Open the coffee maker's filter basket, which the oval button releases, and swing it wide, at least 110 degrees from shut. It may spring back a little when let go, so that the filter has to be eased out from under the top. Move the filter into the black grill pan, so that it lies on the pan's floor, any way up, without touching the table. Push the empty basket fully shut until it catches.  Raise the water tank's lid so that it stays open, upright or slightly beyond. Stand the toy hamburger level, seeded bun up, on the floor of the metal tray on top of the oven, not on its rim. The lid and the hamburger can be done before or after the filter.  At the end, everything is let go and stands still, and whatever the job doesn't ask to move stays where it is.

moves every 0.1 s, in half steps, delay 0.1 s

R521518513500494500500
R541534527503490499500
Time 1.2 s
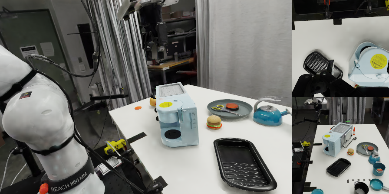C519 R506516381492599487460508591088e411444328

R556544538503486499500
R566554544504484500500
R574556547504482500500
R579556549504480500500
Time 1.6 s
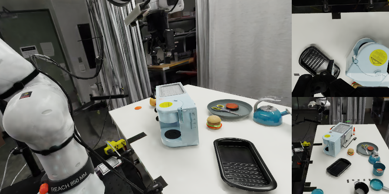C519 R513523386493599489455507589088e417443331

R565538541503484499500
R567536542503482499500
R571536544503482497500
R578542547504480495500
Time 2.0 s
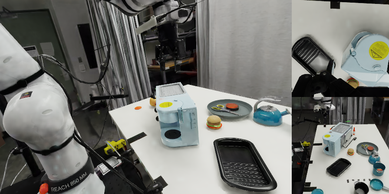C519 R521531392494599490449505586088e426442336

R567534538503484497500
R570538539503482499500
R576540541503482497500
R583544546503480497500
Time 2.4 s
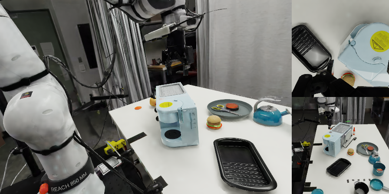C519 R529537397495600492443504582088e434442340

R571536537501484496500
R573540538501484498500
R576542541503482497500
R583546546503480497500
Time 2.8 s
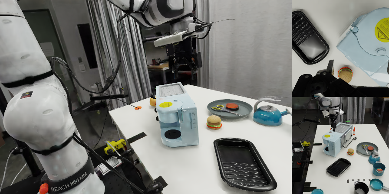C519 R537544403496600493437503578088e443443345

R571538537503484497500
R574540541503484497500
R578542542503482497500
R585546547503480497500
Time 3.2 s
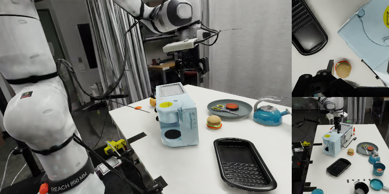C519 R546551408497600495432502573088e452446350

R572538540501484496500
R574544541501484496500
R575548543503482497500
R583552546503480497500
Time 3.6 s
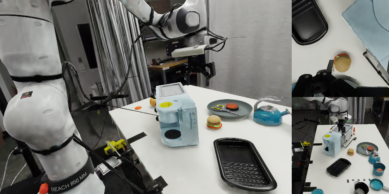C519 R554557413498600496427501568088e461450355

R570542539501484496500
R570550539501484496500
R570556539501484496500
R574564541504484495500
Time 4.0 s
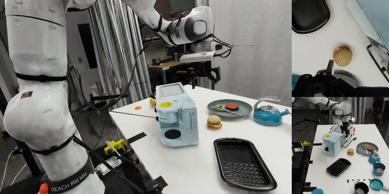C519 R561565418498600497422500563088e469455359

R564554534501486496500
R558562532501488496500
R555570529501488496500
R553572528502490494500
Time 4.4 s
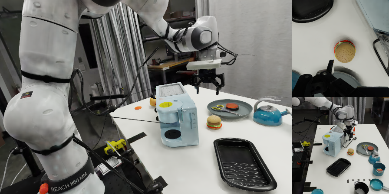C519 R567574422498600498419500559088e476462363

R546566525501490496500
R541558521501492496500
R537548519501492496500
R534538516501492496500
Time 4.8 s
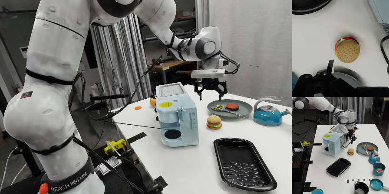C519 R571584425498600499418499557088e482467366

R531532515501494496500
R527526513501494496500
R525522512501494496500
R526518510501494496500
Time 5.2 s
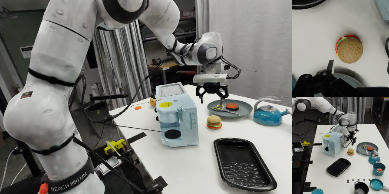C519 R573589426498600499417499556088e484470368

R524518510501494496500
R524518510501494496500
R522516509500496496500
R521510506500496496500
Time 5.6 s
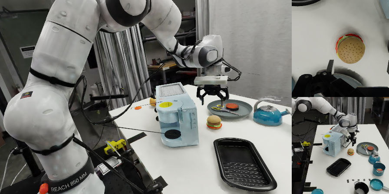C519 R574592426498600499417499555088e485472368

R519506506
R517502507
R517500507
R517500507
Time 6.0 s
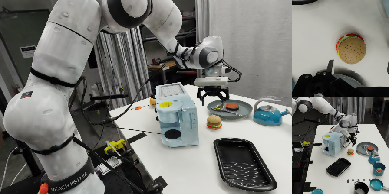C519 R574592426499600499417500555088e486473369

R513500505
R509502504
R504502501
hold
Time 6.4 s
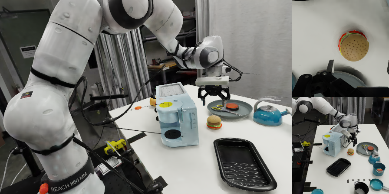C519 R576592427500600499416501554088e487474369

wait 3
R498526499
R496552499
R497576497
R495586496
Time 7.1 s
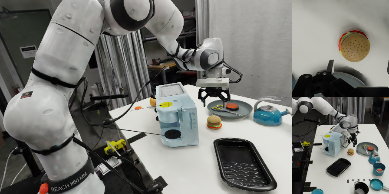C519 R576597427501600499416501554088e488476370

R495566496
R497554497
R501542496
R503536497
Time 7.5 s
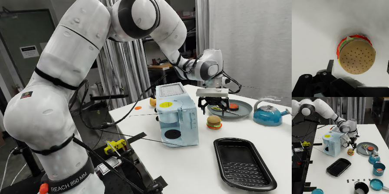C519 R575607427500600499416500554088e491481371

R503526497
R503524497
R503520497
R503520497
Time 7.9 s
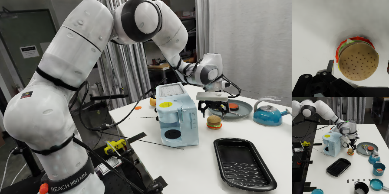C519 R575611427500600500416500554088e492483372

R505520498
R505522498
R505522498
R504518495
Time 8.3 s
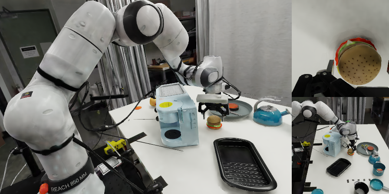C519 R575614427500600500415500553088e492484372

R504512495
R504506495
R504502495500502500460
R504500495500502500460
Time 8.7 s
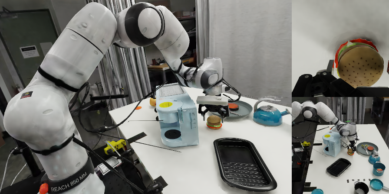C519 R575616428500600500415500553087e493485372

R504500495500502500460
R504500495500502500460
R501502496500502500460
R499502497500502500460
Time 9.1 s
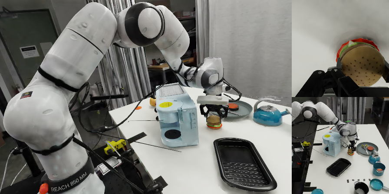C519 R576615427500600500416500554064e493485372

R499502497500502500460
R499502497500502500460
hold
hold
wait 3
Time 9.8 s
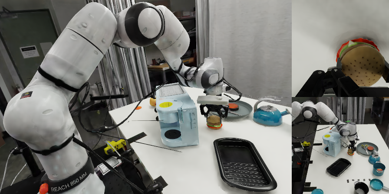C519 R576615427500600500416500554064e493485372

R498502499
R496502499
R496502499
R496502500
R496502500
R496502500
R496502500
R496502500
R496502500
R496502500
R496502500
R496502500
R496466500
R496430500
R496384500500508500490
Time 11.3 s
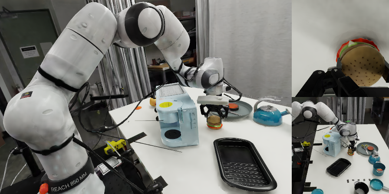C519 R576615427501600500416501555064e492484372

R494340500499516502490
R486358497499514504490
R479346494498520506490
R475344492498526506490
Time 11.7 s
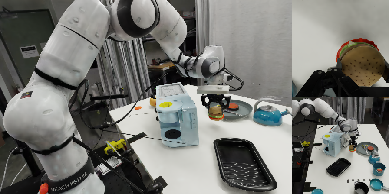C519 R579598428503600501420502561064e489477370

R473332491498532506490
R474318494498534506490
R474358494496524505490
R470358499498528506490
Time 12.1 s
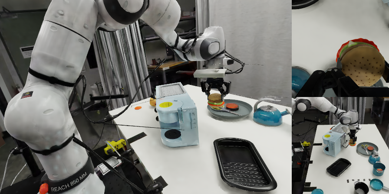C519 R578577427503600501431501572064e483469367

R470356505498532506490
R445364530498542506490
R421368550498548506490
R405402565498544506490
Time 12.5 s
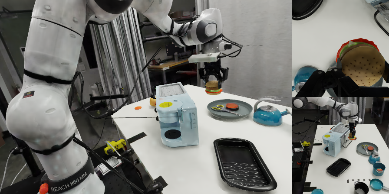C519 R574561430502600501446501584064e477463366

R400434565498538506490
R401462557498534506490
R422476533496524505490
R425478530496524505490
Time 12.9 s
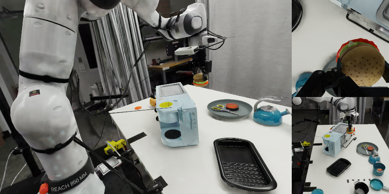C519 R562556442502600500462500593064e471460368

R424476532499524504490
R416472542499528504490
R426470533499522502490
R424470538499522502490
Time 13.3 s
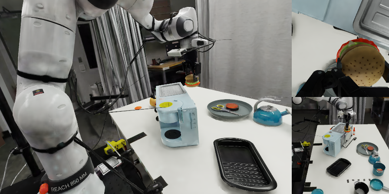C519 R553557449501600500474500597064e468459370

R422470539499524502490
R417472546500526500490
R429472536500520500490
R426474539500522500490
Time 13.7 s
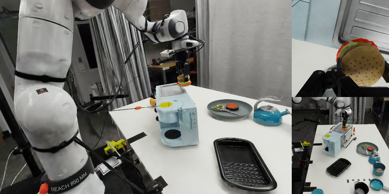C519 R544556456500600499486501599064e465458372

R427476542500524500490
R420478549500526500490
R436476537500520500490
R445494530501516498490
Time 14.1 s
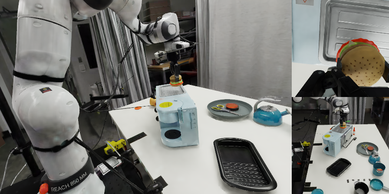C519 R534557464499600499498501600064e462458373

R458508520501514498490
R466514514501510498490
R475518507498506499490
R485518505
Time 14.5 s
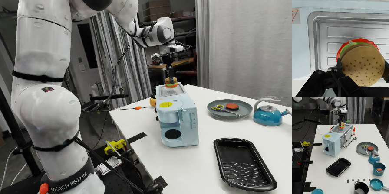C519 R529561466499600500504500600064e461458375

R492516503
R496512505
R496506505
R497502503
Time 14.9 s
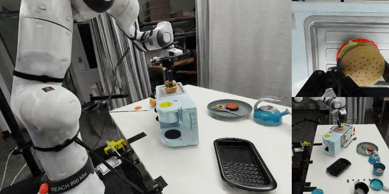C519 R529565466499600499505501600064e461459376

R497502503
R497502503
R497502503
R497498503
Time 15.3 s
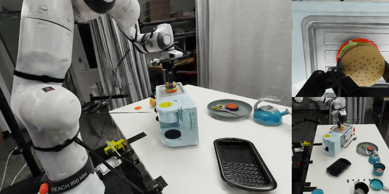C519 R529567467499600499505501600064e462459376

R497498503
R495498502
R495498502
R495498502
R495498502
R495498502
R496498500
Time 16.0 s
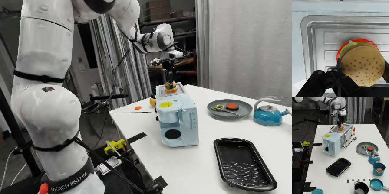C519 R528567467500600499505501600064e462459376

hold
hold
hold
hold
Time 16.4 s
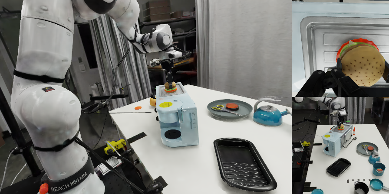C519 R528567467500600499504501600064e462459376

hold
R501498498500500500525
R501498498500500500525
R501498498500500500525
R503496499500500500518
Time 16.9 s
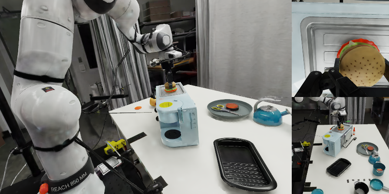C519 R528567467500600499504501600080e462459376

R503496499500500500508
R502494501
R502494501
R502494501
R502494501
R502494501
R502496501
R502496501
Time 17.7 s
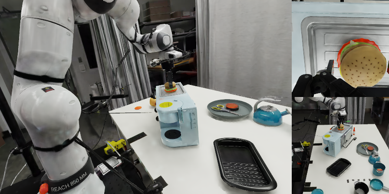C519 R528567467500600499505501600089e462459376

hold
hold
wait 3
R498468499500504500500
R498436499500508500500
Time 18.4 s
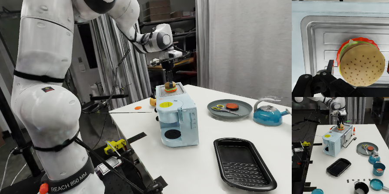C519 R528566467500600499505501600089e461458375

R496416468500518500500
R492406439500526500500
R490434412499528502494
R485468393499528502494
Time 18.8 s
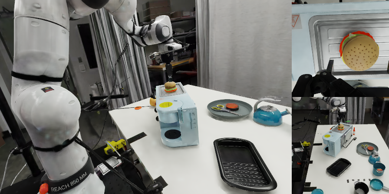C519 R530554463501600500514500599087e459455371

R479496386499526504495
R475516386500526504473
R475524391503526503473
R477526398506526500475
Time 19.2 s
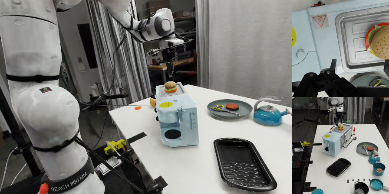C519 R529553447500600496525504597069e454450363

R478528400506526500460
R477526407507526499467
R480524416507524499471
R481520434509520499478
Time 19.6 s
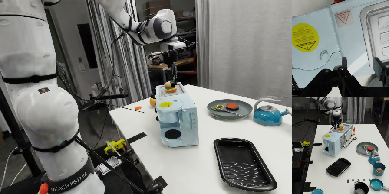C519 R528557433500600496536504593038e450447356

R483516446509516499463
R486514455509514499473
R487512462509514499475
R489510470507514499484
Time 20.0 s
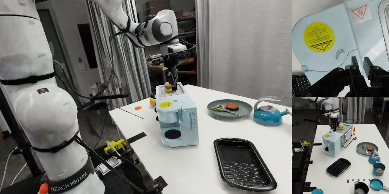C519 R528559425499600496541504591006e447445352

R488510476507512499494
R490508481507510499500
R492508482507510499500
R495508481507510499500
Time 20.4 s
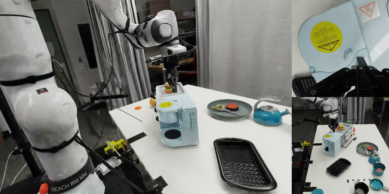C519 R527560421499600496544504590000e446444350

R495508481507508499500
R495506485507508499500
R495504491507506499500
R494502498507506499500
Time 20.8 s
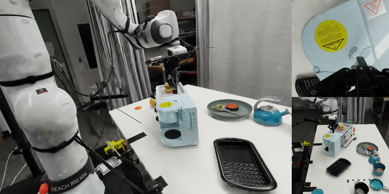C519 R527560418499600496546504589000e445444349

R496502500507504499500
R495502502507504499500
R495504502507504499500
R495504502507504499500
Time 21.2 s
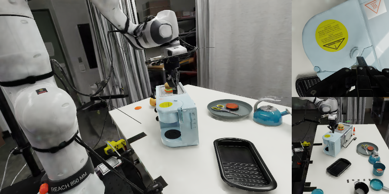C519 R527560418500600497546503589000e445444349

R495502502504504500500
R495500502
R497498503
R499498504
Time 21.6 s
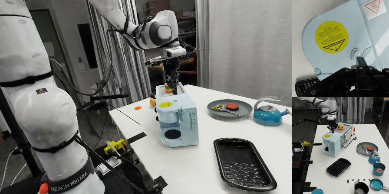C519 R526561418500600499548501588000e444444348

hold
hold
hold
hold
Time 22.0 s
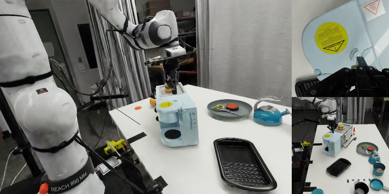C519 R526560418500600499548501588000e444443348

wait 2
R501516498
R499526497
R497536497
R499538497
R501536498
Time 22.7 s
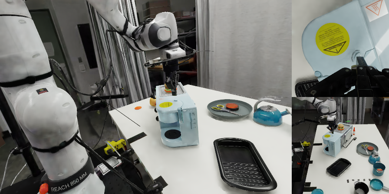C519 R525563418500600499548501588000e444444348

R502532501
R504524501
R506522502
R506524502
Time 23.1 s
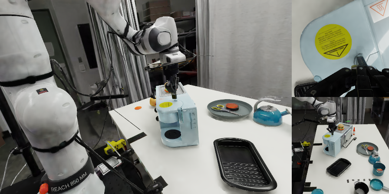C519 R525566417500600499548501588000e445444349

R506524502
R503522503
R503516503
R503512503
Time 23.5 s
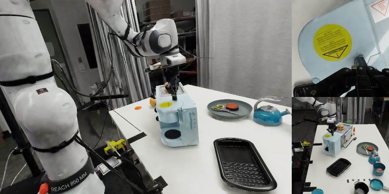C519 R525568417500600499548501588000e446444350

R503512503
R503512503
R503512503
R504512501
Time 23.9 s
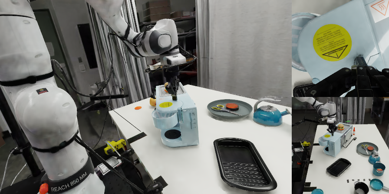C519 R525568418500600499548501588000e446444350

R502510501
R502510501
R502510501
R502510501
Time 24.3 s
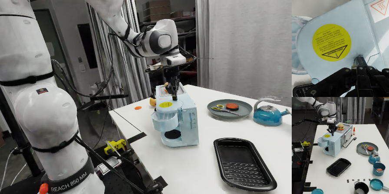C519 R525568418500600499548501588000e446444350

R502510501
R502510501
R502510501
R502510501
R502510501
R502510501
R494480493500500500514
R489452485500502500500
R470454462500506500524
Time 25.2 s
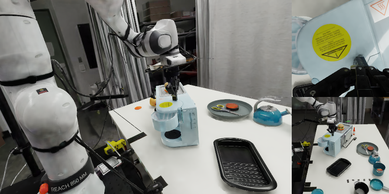C519 R525568418500600499548500588012e445444349

R450458437499512502514
R432466417499514502512
R423474402499516502527
R420478399499516502523
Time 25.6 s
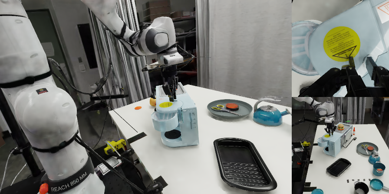C519 R520566411500600500553500585029e440443344

R422482399498516499521
R423484402498516499534
R426486405499516497524
R435486411500514496522
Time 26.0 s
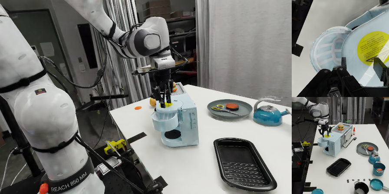C519 R510567400498600500560502580058e431442335

R448484425500510496514
R457488435498508495500
R467490443498506495500
R473492450498504495500
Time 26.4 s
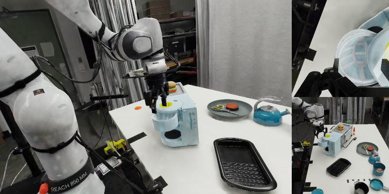C519 R503568392497600500564502577073e423442329

R479492455498504495500
R484492459499504493500
R489492463499502493500
R490490466499502493500
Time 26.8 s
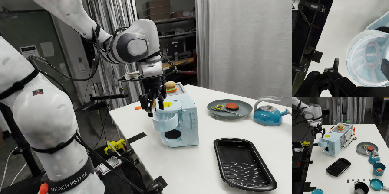C519 R500569388497600500566502576073e420443326

R492490467497502492500
R494490467497502492500
R499490471497502492500
R501488477499500493500
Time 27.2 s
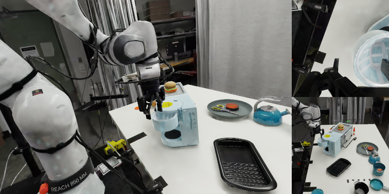C519 R498570386497600500566502575073e418443324

R504486480499500493500
R506486481499500493500
R506486481497500492500
R506486481497500492500
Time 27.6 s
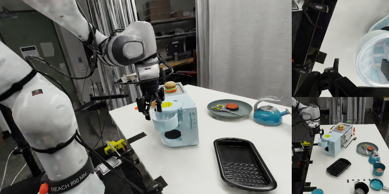C519 R498570386497600500567502575073e416444323

R504488484498500495500
R502490490
R498494495
R497498497
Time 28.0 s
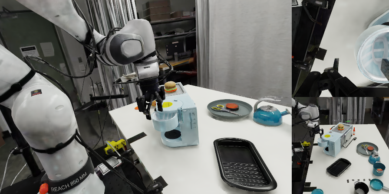C519 R499568384500600500567500575073e414444322

hold
hold
hold
hold
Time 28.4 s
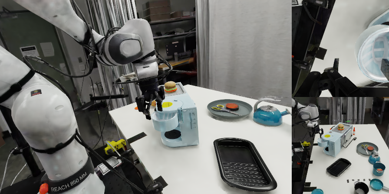C519 R498568384500600500567500575073e413445322

hold
hold
hold
hold
R503498503
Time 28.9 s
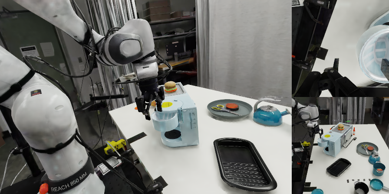C519 R498568383500600500567500575073e414445322

R503498503
R504520501500498500494
R504542500500496500494
R507560494500490500495
R513572490501484498500
R519558475503470499500
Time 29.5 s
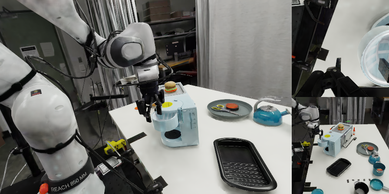C519 R498573383499600498565502576066e417444324

R524540462503458499500
R531522454505448498500
R536510454506444496500
R537506457508442497500
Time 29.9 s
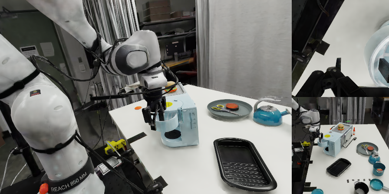C519 R501577376498600497547504588066e421443326

R539506457506440496500
R542504461506440496500
R545506462506440496500
R550506466505440498500
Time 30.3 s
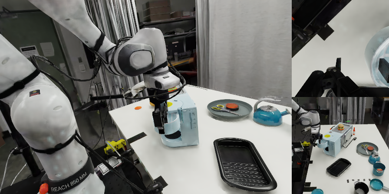C519 R506577370499600498521502598066e423443325

R556508469503440497500
R548514487503448499500
R540518508503456499500
R523528533503472499500
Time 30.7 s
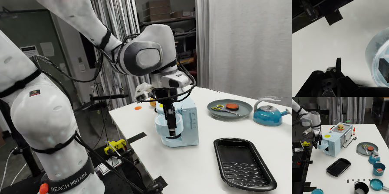C519 R512577366499600498496502600066e426443325

R509534553503486497500
R504544553503492497500
R503552546
R510542530505496498500
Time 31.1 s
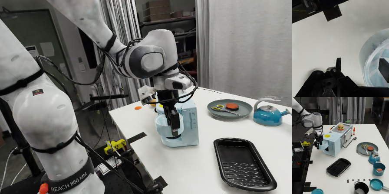C519 R512581370499600497490503599066e432442329

R514530514505494498500
R528516500505480498500
R538508492507466499500
R549504485507456499500
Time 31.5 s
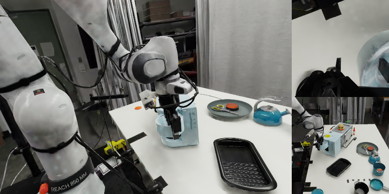C519 R514584370499600496483503598066e436442332

R553506487507452499500
R553508491505450498500
R553508496505448498500
R554508500504448500500
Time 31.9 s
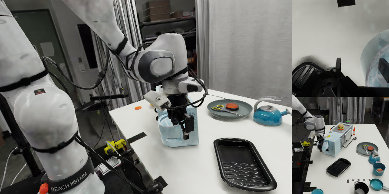C519 R521584367500600497460502592066e440442333

R555508503504448500500
R555506507504448500490
R554506511503448499490
R553504513503448499492
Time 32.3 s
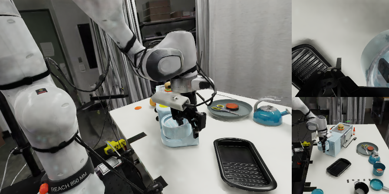C519 R528583367501600499439501579056e444443336

R550506509502448501500
R538502507502464501500
R526498504501478503500
R514494502502488501492
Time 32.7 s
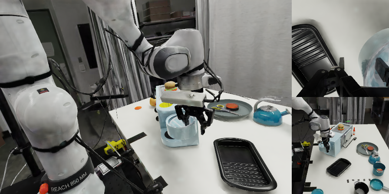C519 R534583368501600499425502566056e447443339

R509488499502494501492
R506484500502496501485
R504480495502496501492
R503474497502496501485
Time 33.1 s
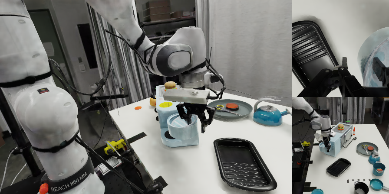C519 R535581369500600498424502564040e447443340

R500472494503496499492
R498470495503496499486
R496470494503496499493
R498472495503498499487
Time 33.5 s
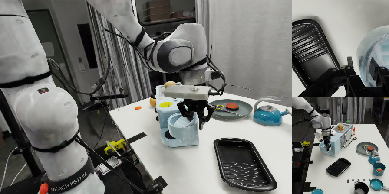C519 R535579369500600498423501564025e446443339

R501476492503498499493
R501480492503498499495
R506484490
R506486490
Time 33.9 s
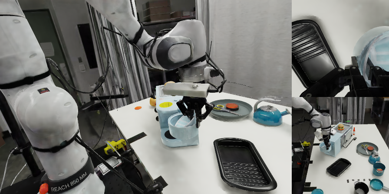C519 R534577369499600499423500564018e445443337

R506488490
R506488491
R506488491
R506488491
R506490491
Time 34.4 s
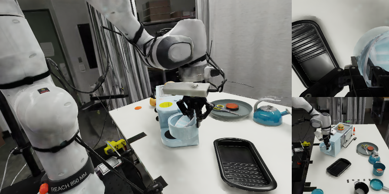C519 R534577369499600499423500564019e445443337

R506492491
R506494491
R505496493
R504496495
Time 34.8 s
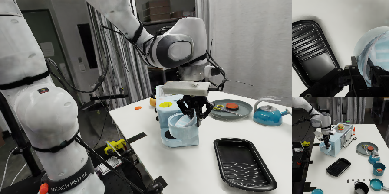C519 R534576368499600499423500564019e444443336

hold
hold
hold
R503504499
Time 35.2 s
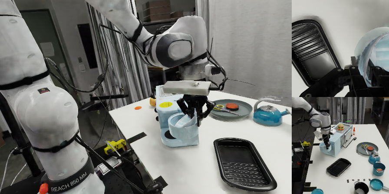C519 R534575368500600500422500563019e443443335

R503504499
R503504499
R503504499
R503504499
R503504499
R503504499
R503494497
R506486496
R506478496
R506472496
R506476496
R505484498
R503492497
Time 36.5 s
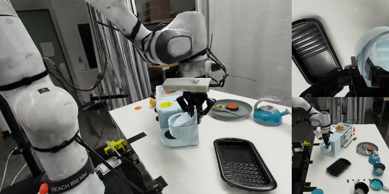C519 R535572368501600501422500562019e442442333

R503496499
hold
hold
hold
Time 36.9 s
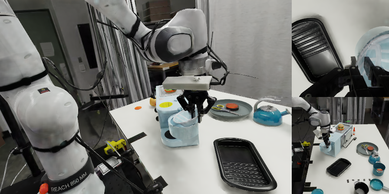C519 R535571368501600501422500562019e441442332

R501504503
R501504503
R501506503
R500506504
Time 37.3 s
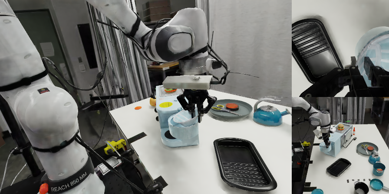C519 R535571367500600500422500563019e441442333

R500506504
R501506503
R499504502
hold
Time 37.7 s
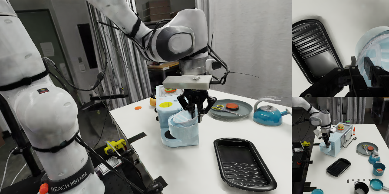C519 R535571368500600499422500563019e441442333

hold
hold
hold
R496500505501500498482
R490498509501500498482
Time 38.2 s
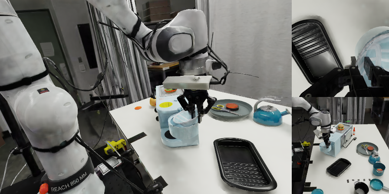C519 R535572368500600499422500563018e442442334

R493498508501500498483
R504498495501502496494
R505496493501502496495
R506496496501502496495
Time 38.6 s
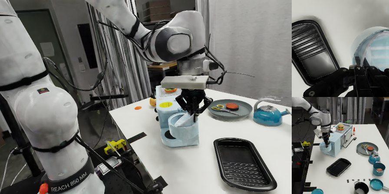C519 R533572369499600498422500563006e441442334

R506496496
R506496496
R506496496
R506496496
R506496496
R506496496
R506496496
R506496496
R506496496
R506496496
R506496496
R506496496
R503470499
R502444501
R499416504
R495392507
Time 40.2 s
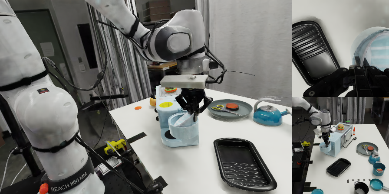C519 R533569369499600498423501564006e439442332

R518388503506500500495
R536394497509502506495
R552432495510504513495
R564466498512502518495
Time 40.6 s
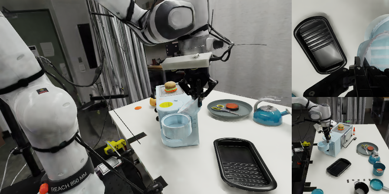C519 R540553367503600501426501567006e437442329

R573494501515502521495
R554508511510498519495
R559520513509498521495
R564526517511500522495
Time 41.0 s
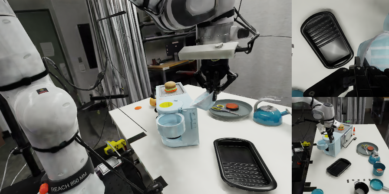C519 R551552363498600507429494570006e444443334

R574530515515502521495
R575548513517502522495
R569566515519502523495
R563578519519502523495
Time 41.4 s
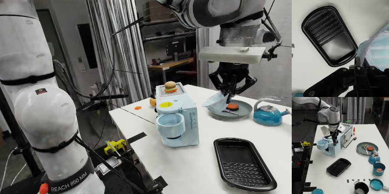C519 R561556361492599514433484573006e456447343

R551590523519500523495
R541596527517500522495
R532600532520500521495
R519574538517498516495
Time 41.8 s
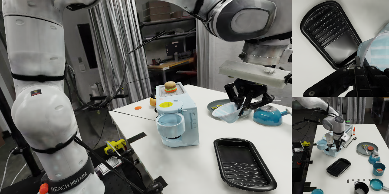C519 R568569358485597520439475575006e470454351

R518572540518498514495
R518572542520500515495
R518572542522500515495
R514566540520500515495
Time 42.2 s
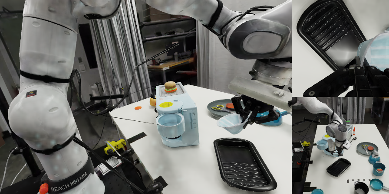C519 R571580358481595525443469576006e479460354

R512560539519498512495
R511550541520498510495
R508540544518498509495
R506532543518496509495
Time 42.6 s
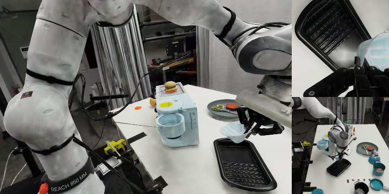C519 R574589357478593528446464576006e486466355

R504526545517496507495
R504524545517496507495
R501522546517496507495
R501520546517496507495
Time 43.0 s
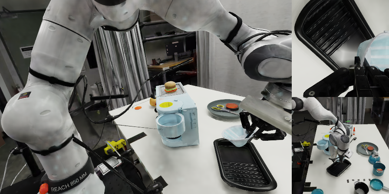C519 R575592357477593530447462576006e489470355

R502520544517496507495
R499516545517496507495
R497512544516496504495
R496506546516496504495
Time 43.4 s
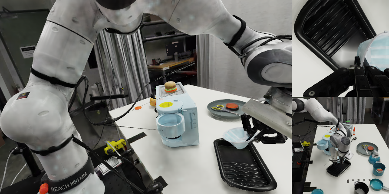C519 R576595357476592531448461576006e491472354

R495502545516496504495
R495500545514494503495
R495500545514494503495
R496502537512496503495
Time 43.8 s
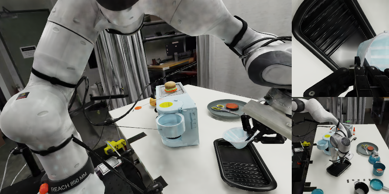C519 R575595360475591534448458574006e491472354

R497504523507498503495
R498502510
hold
hold
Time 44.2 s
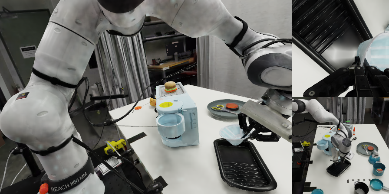C519 R575595363473589536447455572006e492473355

hold
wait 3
R498522499
R498544499
R498562499
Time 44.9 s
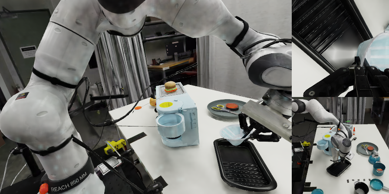C519 R575596363473589537448454572006e493474355

R501570496
R509562495
R513554494496500494495
R515544495496500494495
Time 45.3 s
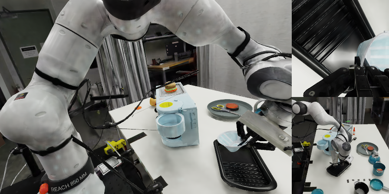C519 R573605363471588537449453571006e495478355

R515536495497500492495
R515528495497500492495
R515526495498500495495
R515526495498502495495
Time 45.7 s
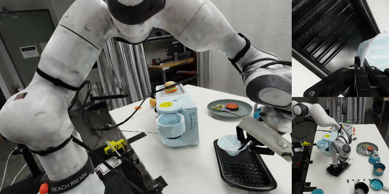C519 R573608363471588537448453571006e497480355

R515528495498502495495
R513530494496502494495
R513526494496500494495
R513520494496500494495
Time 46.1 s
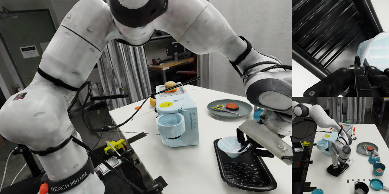C519 R573611363471588537448453571006e498481355

R513514494496500494495
R513510494496500494495
R513510494497502492495
R509508495
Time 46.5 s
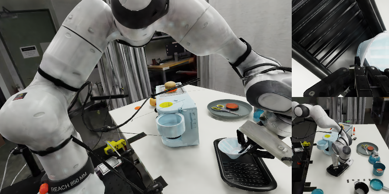C519 R574612363472589537448454572006e498482355

R503506497
R497504497
R496502499
R494500500
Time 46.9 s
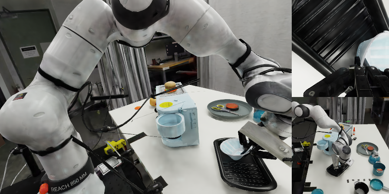C519 R576613363474590536447456572006e498482355

R494498500
R496498500
R496496500
R497494501
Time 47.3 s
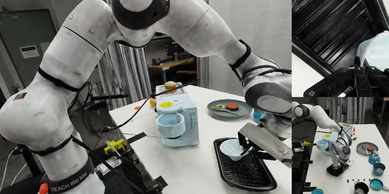C519 R575613362474590536447456572006e498482355

R497494501
R497494501
R497494501502500501518
R497494501502500501518
R499494502502500501517
R497496501502500501507
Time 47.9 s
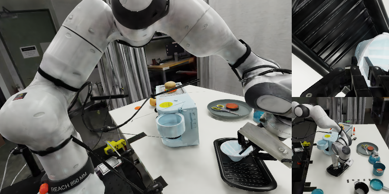C519 R575613362474590536447456572024e498482355

hold
hold
hold
hold
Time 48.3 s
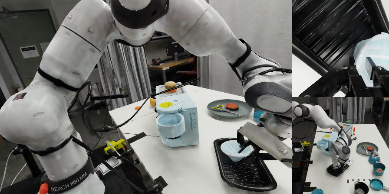C519 R575613362474589537447455572024e498481355

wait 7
R510478487501494496500
R522456472503490493500
R532432457503486488500
R537418446503482486500
R514400454504474480492
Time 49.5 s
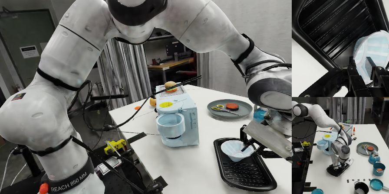C519 R578606359478590538441456568024e496478353

R490390466505468476492
R455386488505464472478
R427384505506462470485
R403398517505462465487
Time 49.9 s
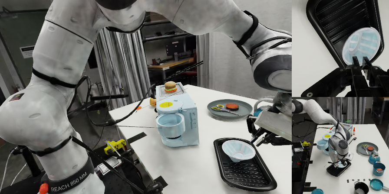C519 R578590356483590541426461555003e488468349

R390414522504462463500
R382440526503464465500
R382460526503466467500
R393474519501472470500
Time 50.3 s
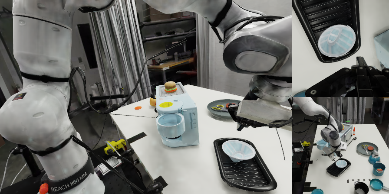C519 R564579361490589544412471539000e472454345

R398480517500474472500
R402480519501474470500
R411480518501476470500
R418486527503476471500
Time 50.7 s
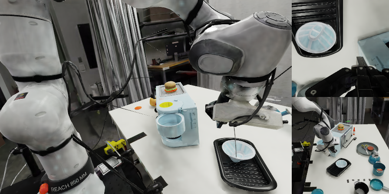C519 R549576364494589546405481525000e459447341

R429492532505478472500
R443496535504480474500
R461500527503486477500
R478506523501490481500
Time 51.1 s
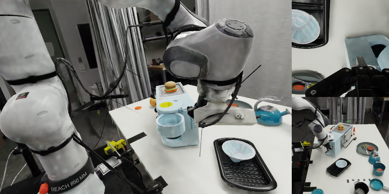C519 R538576369498587548401490513000e449444338

R492508520500494485500
R501512520499496487500
R506512517498496488500
R507510516498496488500
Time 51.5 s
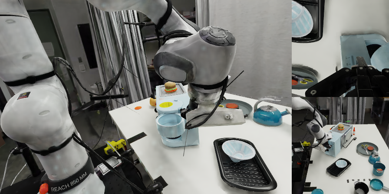C519 R535578373500587550401495509000e447443338

R510512513498498488500
R510512513498498488500
R511514511497498490500
R512512507497498492500
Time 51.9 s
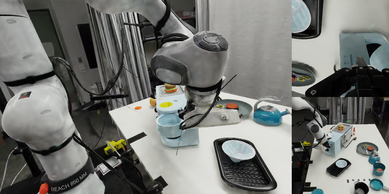C519 R534579375501586551400498507000e447443338

R514508502496500494500
R518508499496502494500
R519506497496502494500
R519506497496502494500
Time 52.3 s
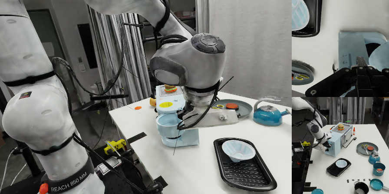C519 R533579376502586552400498506000e447443338

R519506497495502496500
R513506499
R512506498
R509504499
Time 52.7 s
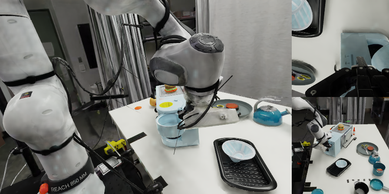C519 R535580376504587550400501506000e447443339

R507502499
R507500499
R507498499
R506498500
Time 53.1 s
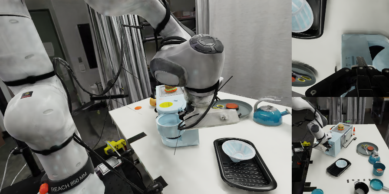C519 R535580375504587549400501507000e448444339

hold
hold
R497500503
R497498503
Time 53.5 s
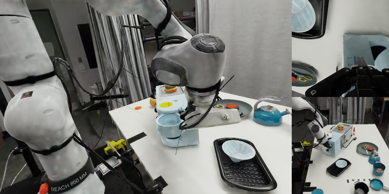C519 R536580376504587549400501507000e447443339

R497498503
R497498501
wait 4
R470498494
R444498488
R416498490
R395494492
R416488494
R416486509499500493500
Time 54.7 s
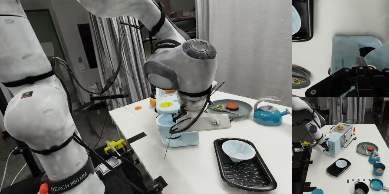C519 R525582375501586551400497506000e443443336

R416486522497500492500
R432490520497500492500
R432490535497502492500
R439492544497502492500
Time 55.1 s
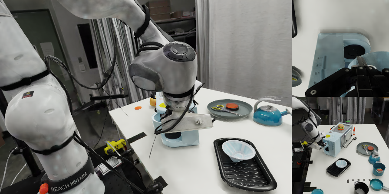C519 R516581379501586551400498505000e436442333

R450494538497502492500
R460494540496502494500
R470494537496502494500
R477496536496504494500
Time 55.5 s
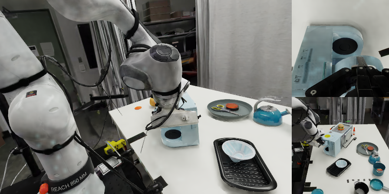C519 R510580387501586551400498505000e432442332

R481496531497504492500
R486498518497502492500
R490498513496502494500
R494498509496502494500
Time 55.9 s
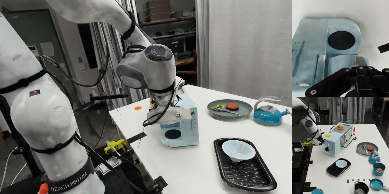C519 R508580392501586551400498506000e432442333

R498498510496502494500
R498498510496502494500
R502498512496502494500
R503500514496502494500
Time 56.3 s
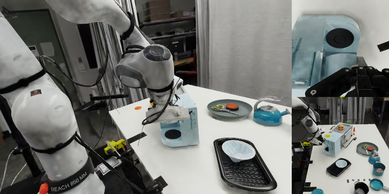C519 R507580394501586551400498506000e432442333

R505500515496502494500
R507500509496502494500
R509500506496502494500
R509500506496502494500
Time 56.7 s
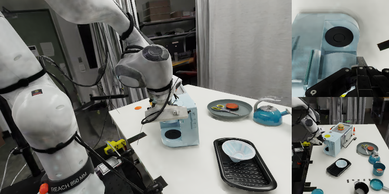C519 R507580395501586551400498506000e432442333

R509500506496502494500
R509500506496500494500
R509498506496500494500
R509498506496500494500
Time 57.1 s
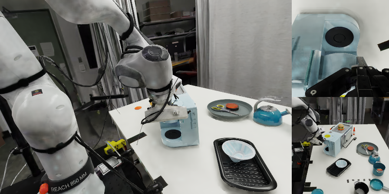C519 R507580395502586551400499506000e432442334

R506496507
R506496507
R506496507
R506496507
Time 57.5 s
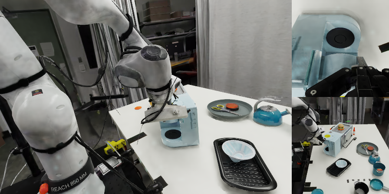C519 R507581395503587550400500506000e432442334

R506496507
R506496507
R511494478
R516492450
R544488440
R567484434
R561484449
R566488464
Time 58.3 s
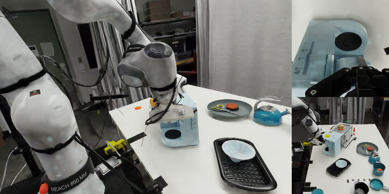C519 R515578389506587550400502509000e433442333

R562496473500494504500
R563502478499494504500
R555506477499494504500
R545508484498494506500
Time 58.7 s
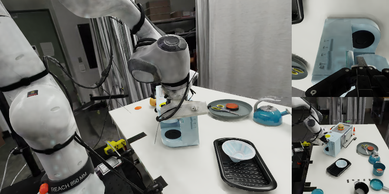C519 R524576388507586550401503510000e437442335

R534508490498494506500
R526506493499494504500
R519506495499494504500
R510506491500494504500
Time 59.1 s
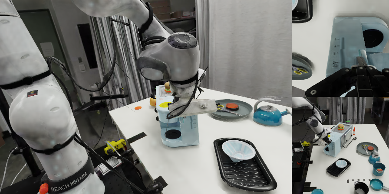C519 R529576389507586550400503509000e441442338

R504504495500494504500
R501504498500494504500
R501504503500494504500
R500502506500494504500
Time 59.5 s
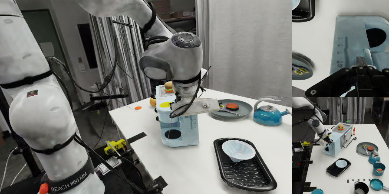C519 R531577390507587550400502509000e443443339

R500500506500494504500
R498500506500494504500
R498500506500494504500
R498498506500494504500
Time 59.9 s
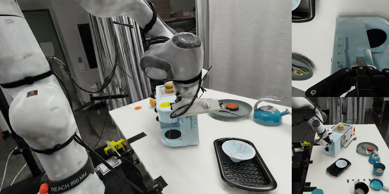C519 R531577390506587549400502509000e443443339

R498498506500494504500
R498498506500494504500
R498498506500496504500
R498498506500496504500
R498498506500496504500
R498498506
R498498506
R498498506
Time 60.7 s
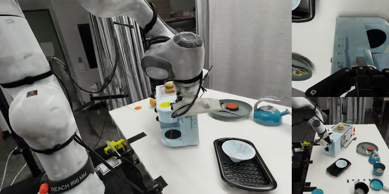C519 R531577390505587549400502508000e444443339

R496498505
R496498505
R497488503
R496478499
R498466499
R500458500
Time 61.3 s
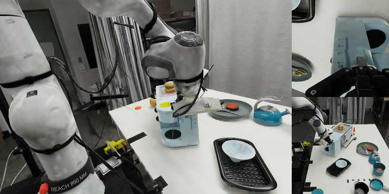C519 R531577390504587548400501507000e443443339

R502450501
R504444501
R507442503
R512442503
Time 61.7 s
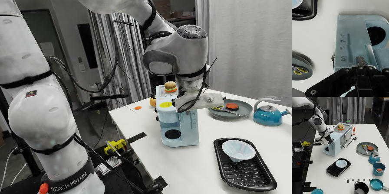C519 R533572390504587548400501507000e442442338

R517450500
R525454502
R529464503
R529472503
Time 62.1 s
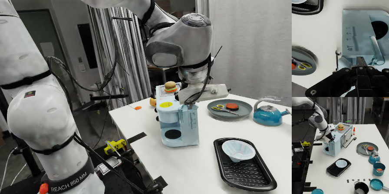C519 R537566390505587549400502508000e441442337

R523480503
R513488505
R511490504
R511492504
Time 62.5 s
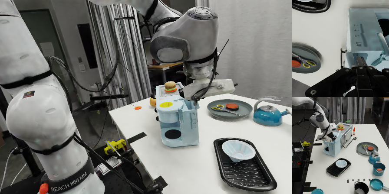C519 R541564390506587549400502508000e442442338

R511492504
R514492503
R514490503
R509490504
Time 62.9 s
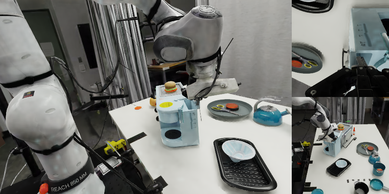C519 R543564389505587549400502508000e444443339

R505490504
R500490504
R498490506
R498490506
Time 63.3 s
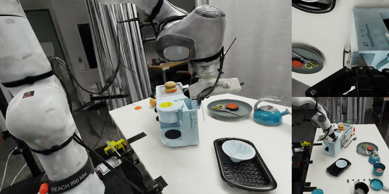C519 R544564389505587549400501508000e445443339

R496490505
R496490505
R496490505
R496490505
R496490505
R496490505
R496490505
R496490505
R492478488
R488466471
R480434464502498501540
R472406456502498501540
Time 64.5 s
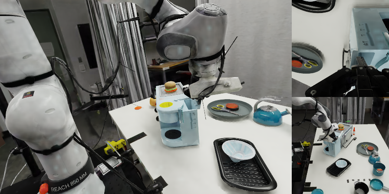C519 R544562389504587549400501507003e442443338

R465392453503500499540
R460388454503502499540
R464420460502502501540
R469456466500502500540
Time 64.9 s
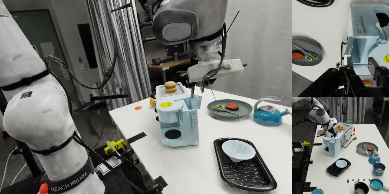C519 R542546386504586550400501506042e435442333

R475488471499502502540
R478506474497500501537
R481512473497500503527
R481512473497500501517
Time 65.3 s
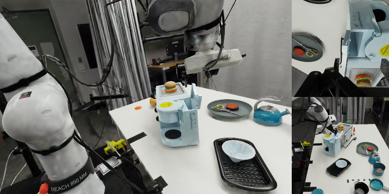C519 R541544386504586550400501506081e431442331

R484508476499502502507
R487502484
R490496492
R494494498
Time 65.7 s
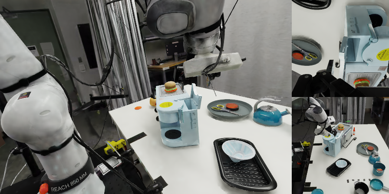C519 R539545383504587550400500507089e430442330

R497496501
hold
hold
R504502501
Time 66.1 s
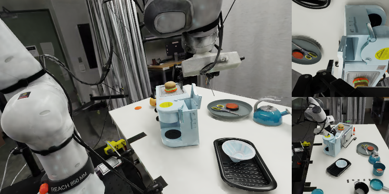C519 R539545383504587550400500507089e428442330

R504502501
R504502501
R504502501
R504502501
R504502501
R504502501
R504502501
R504502501
R504502501
R504500501
R504500501
R504498501
R506498502
R504498501
R504498501
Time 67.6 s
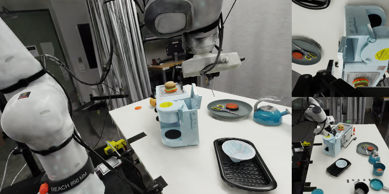C519 R539545383504587550400500507089e429442330

hold
hold
hold
hold
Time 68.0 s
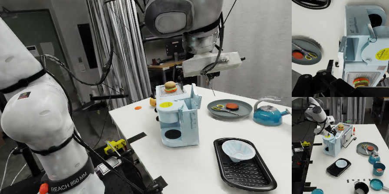C519 R539545383504587550400500507089e429442330

done
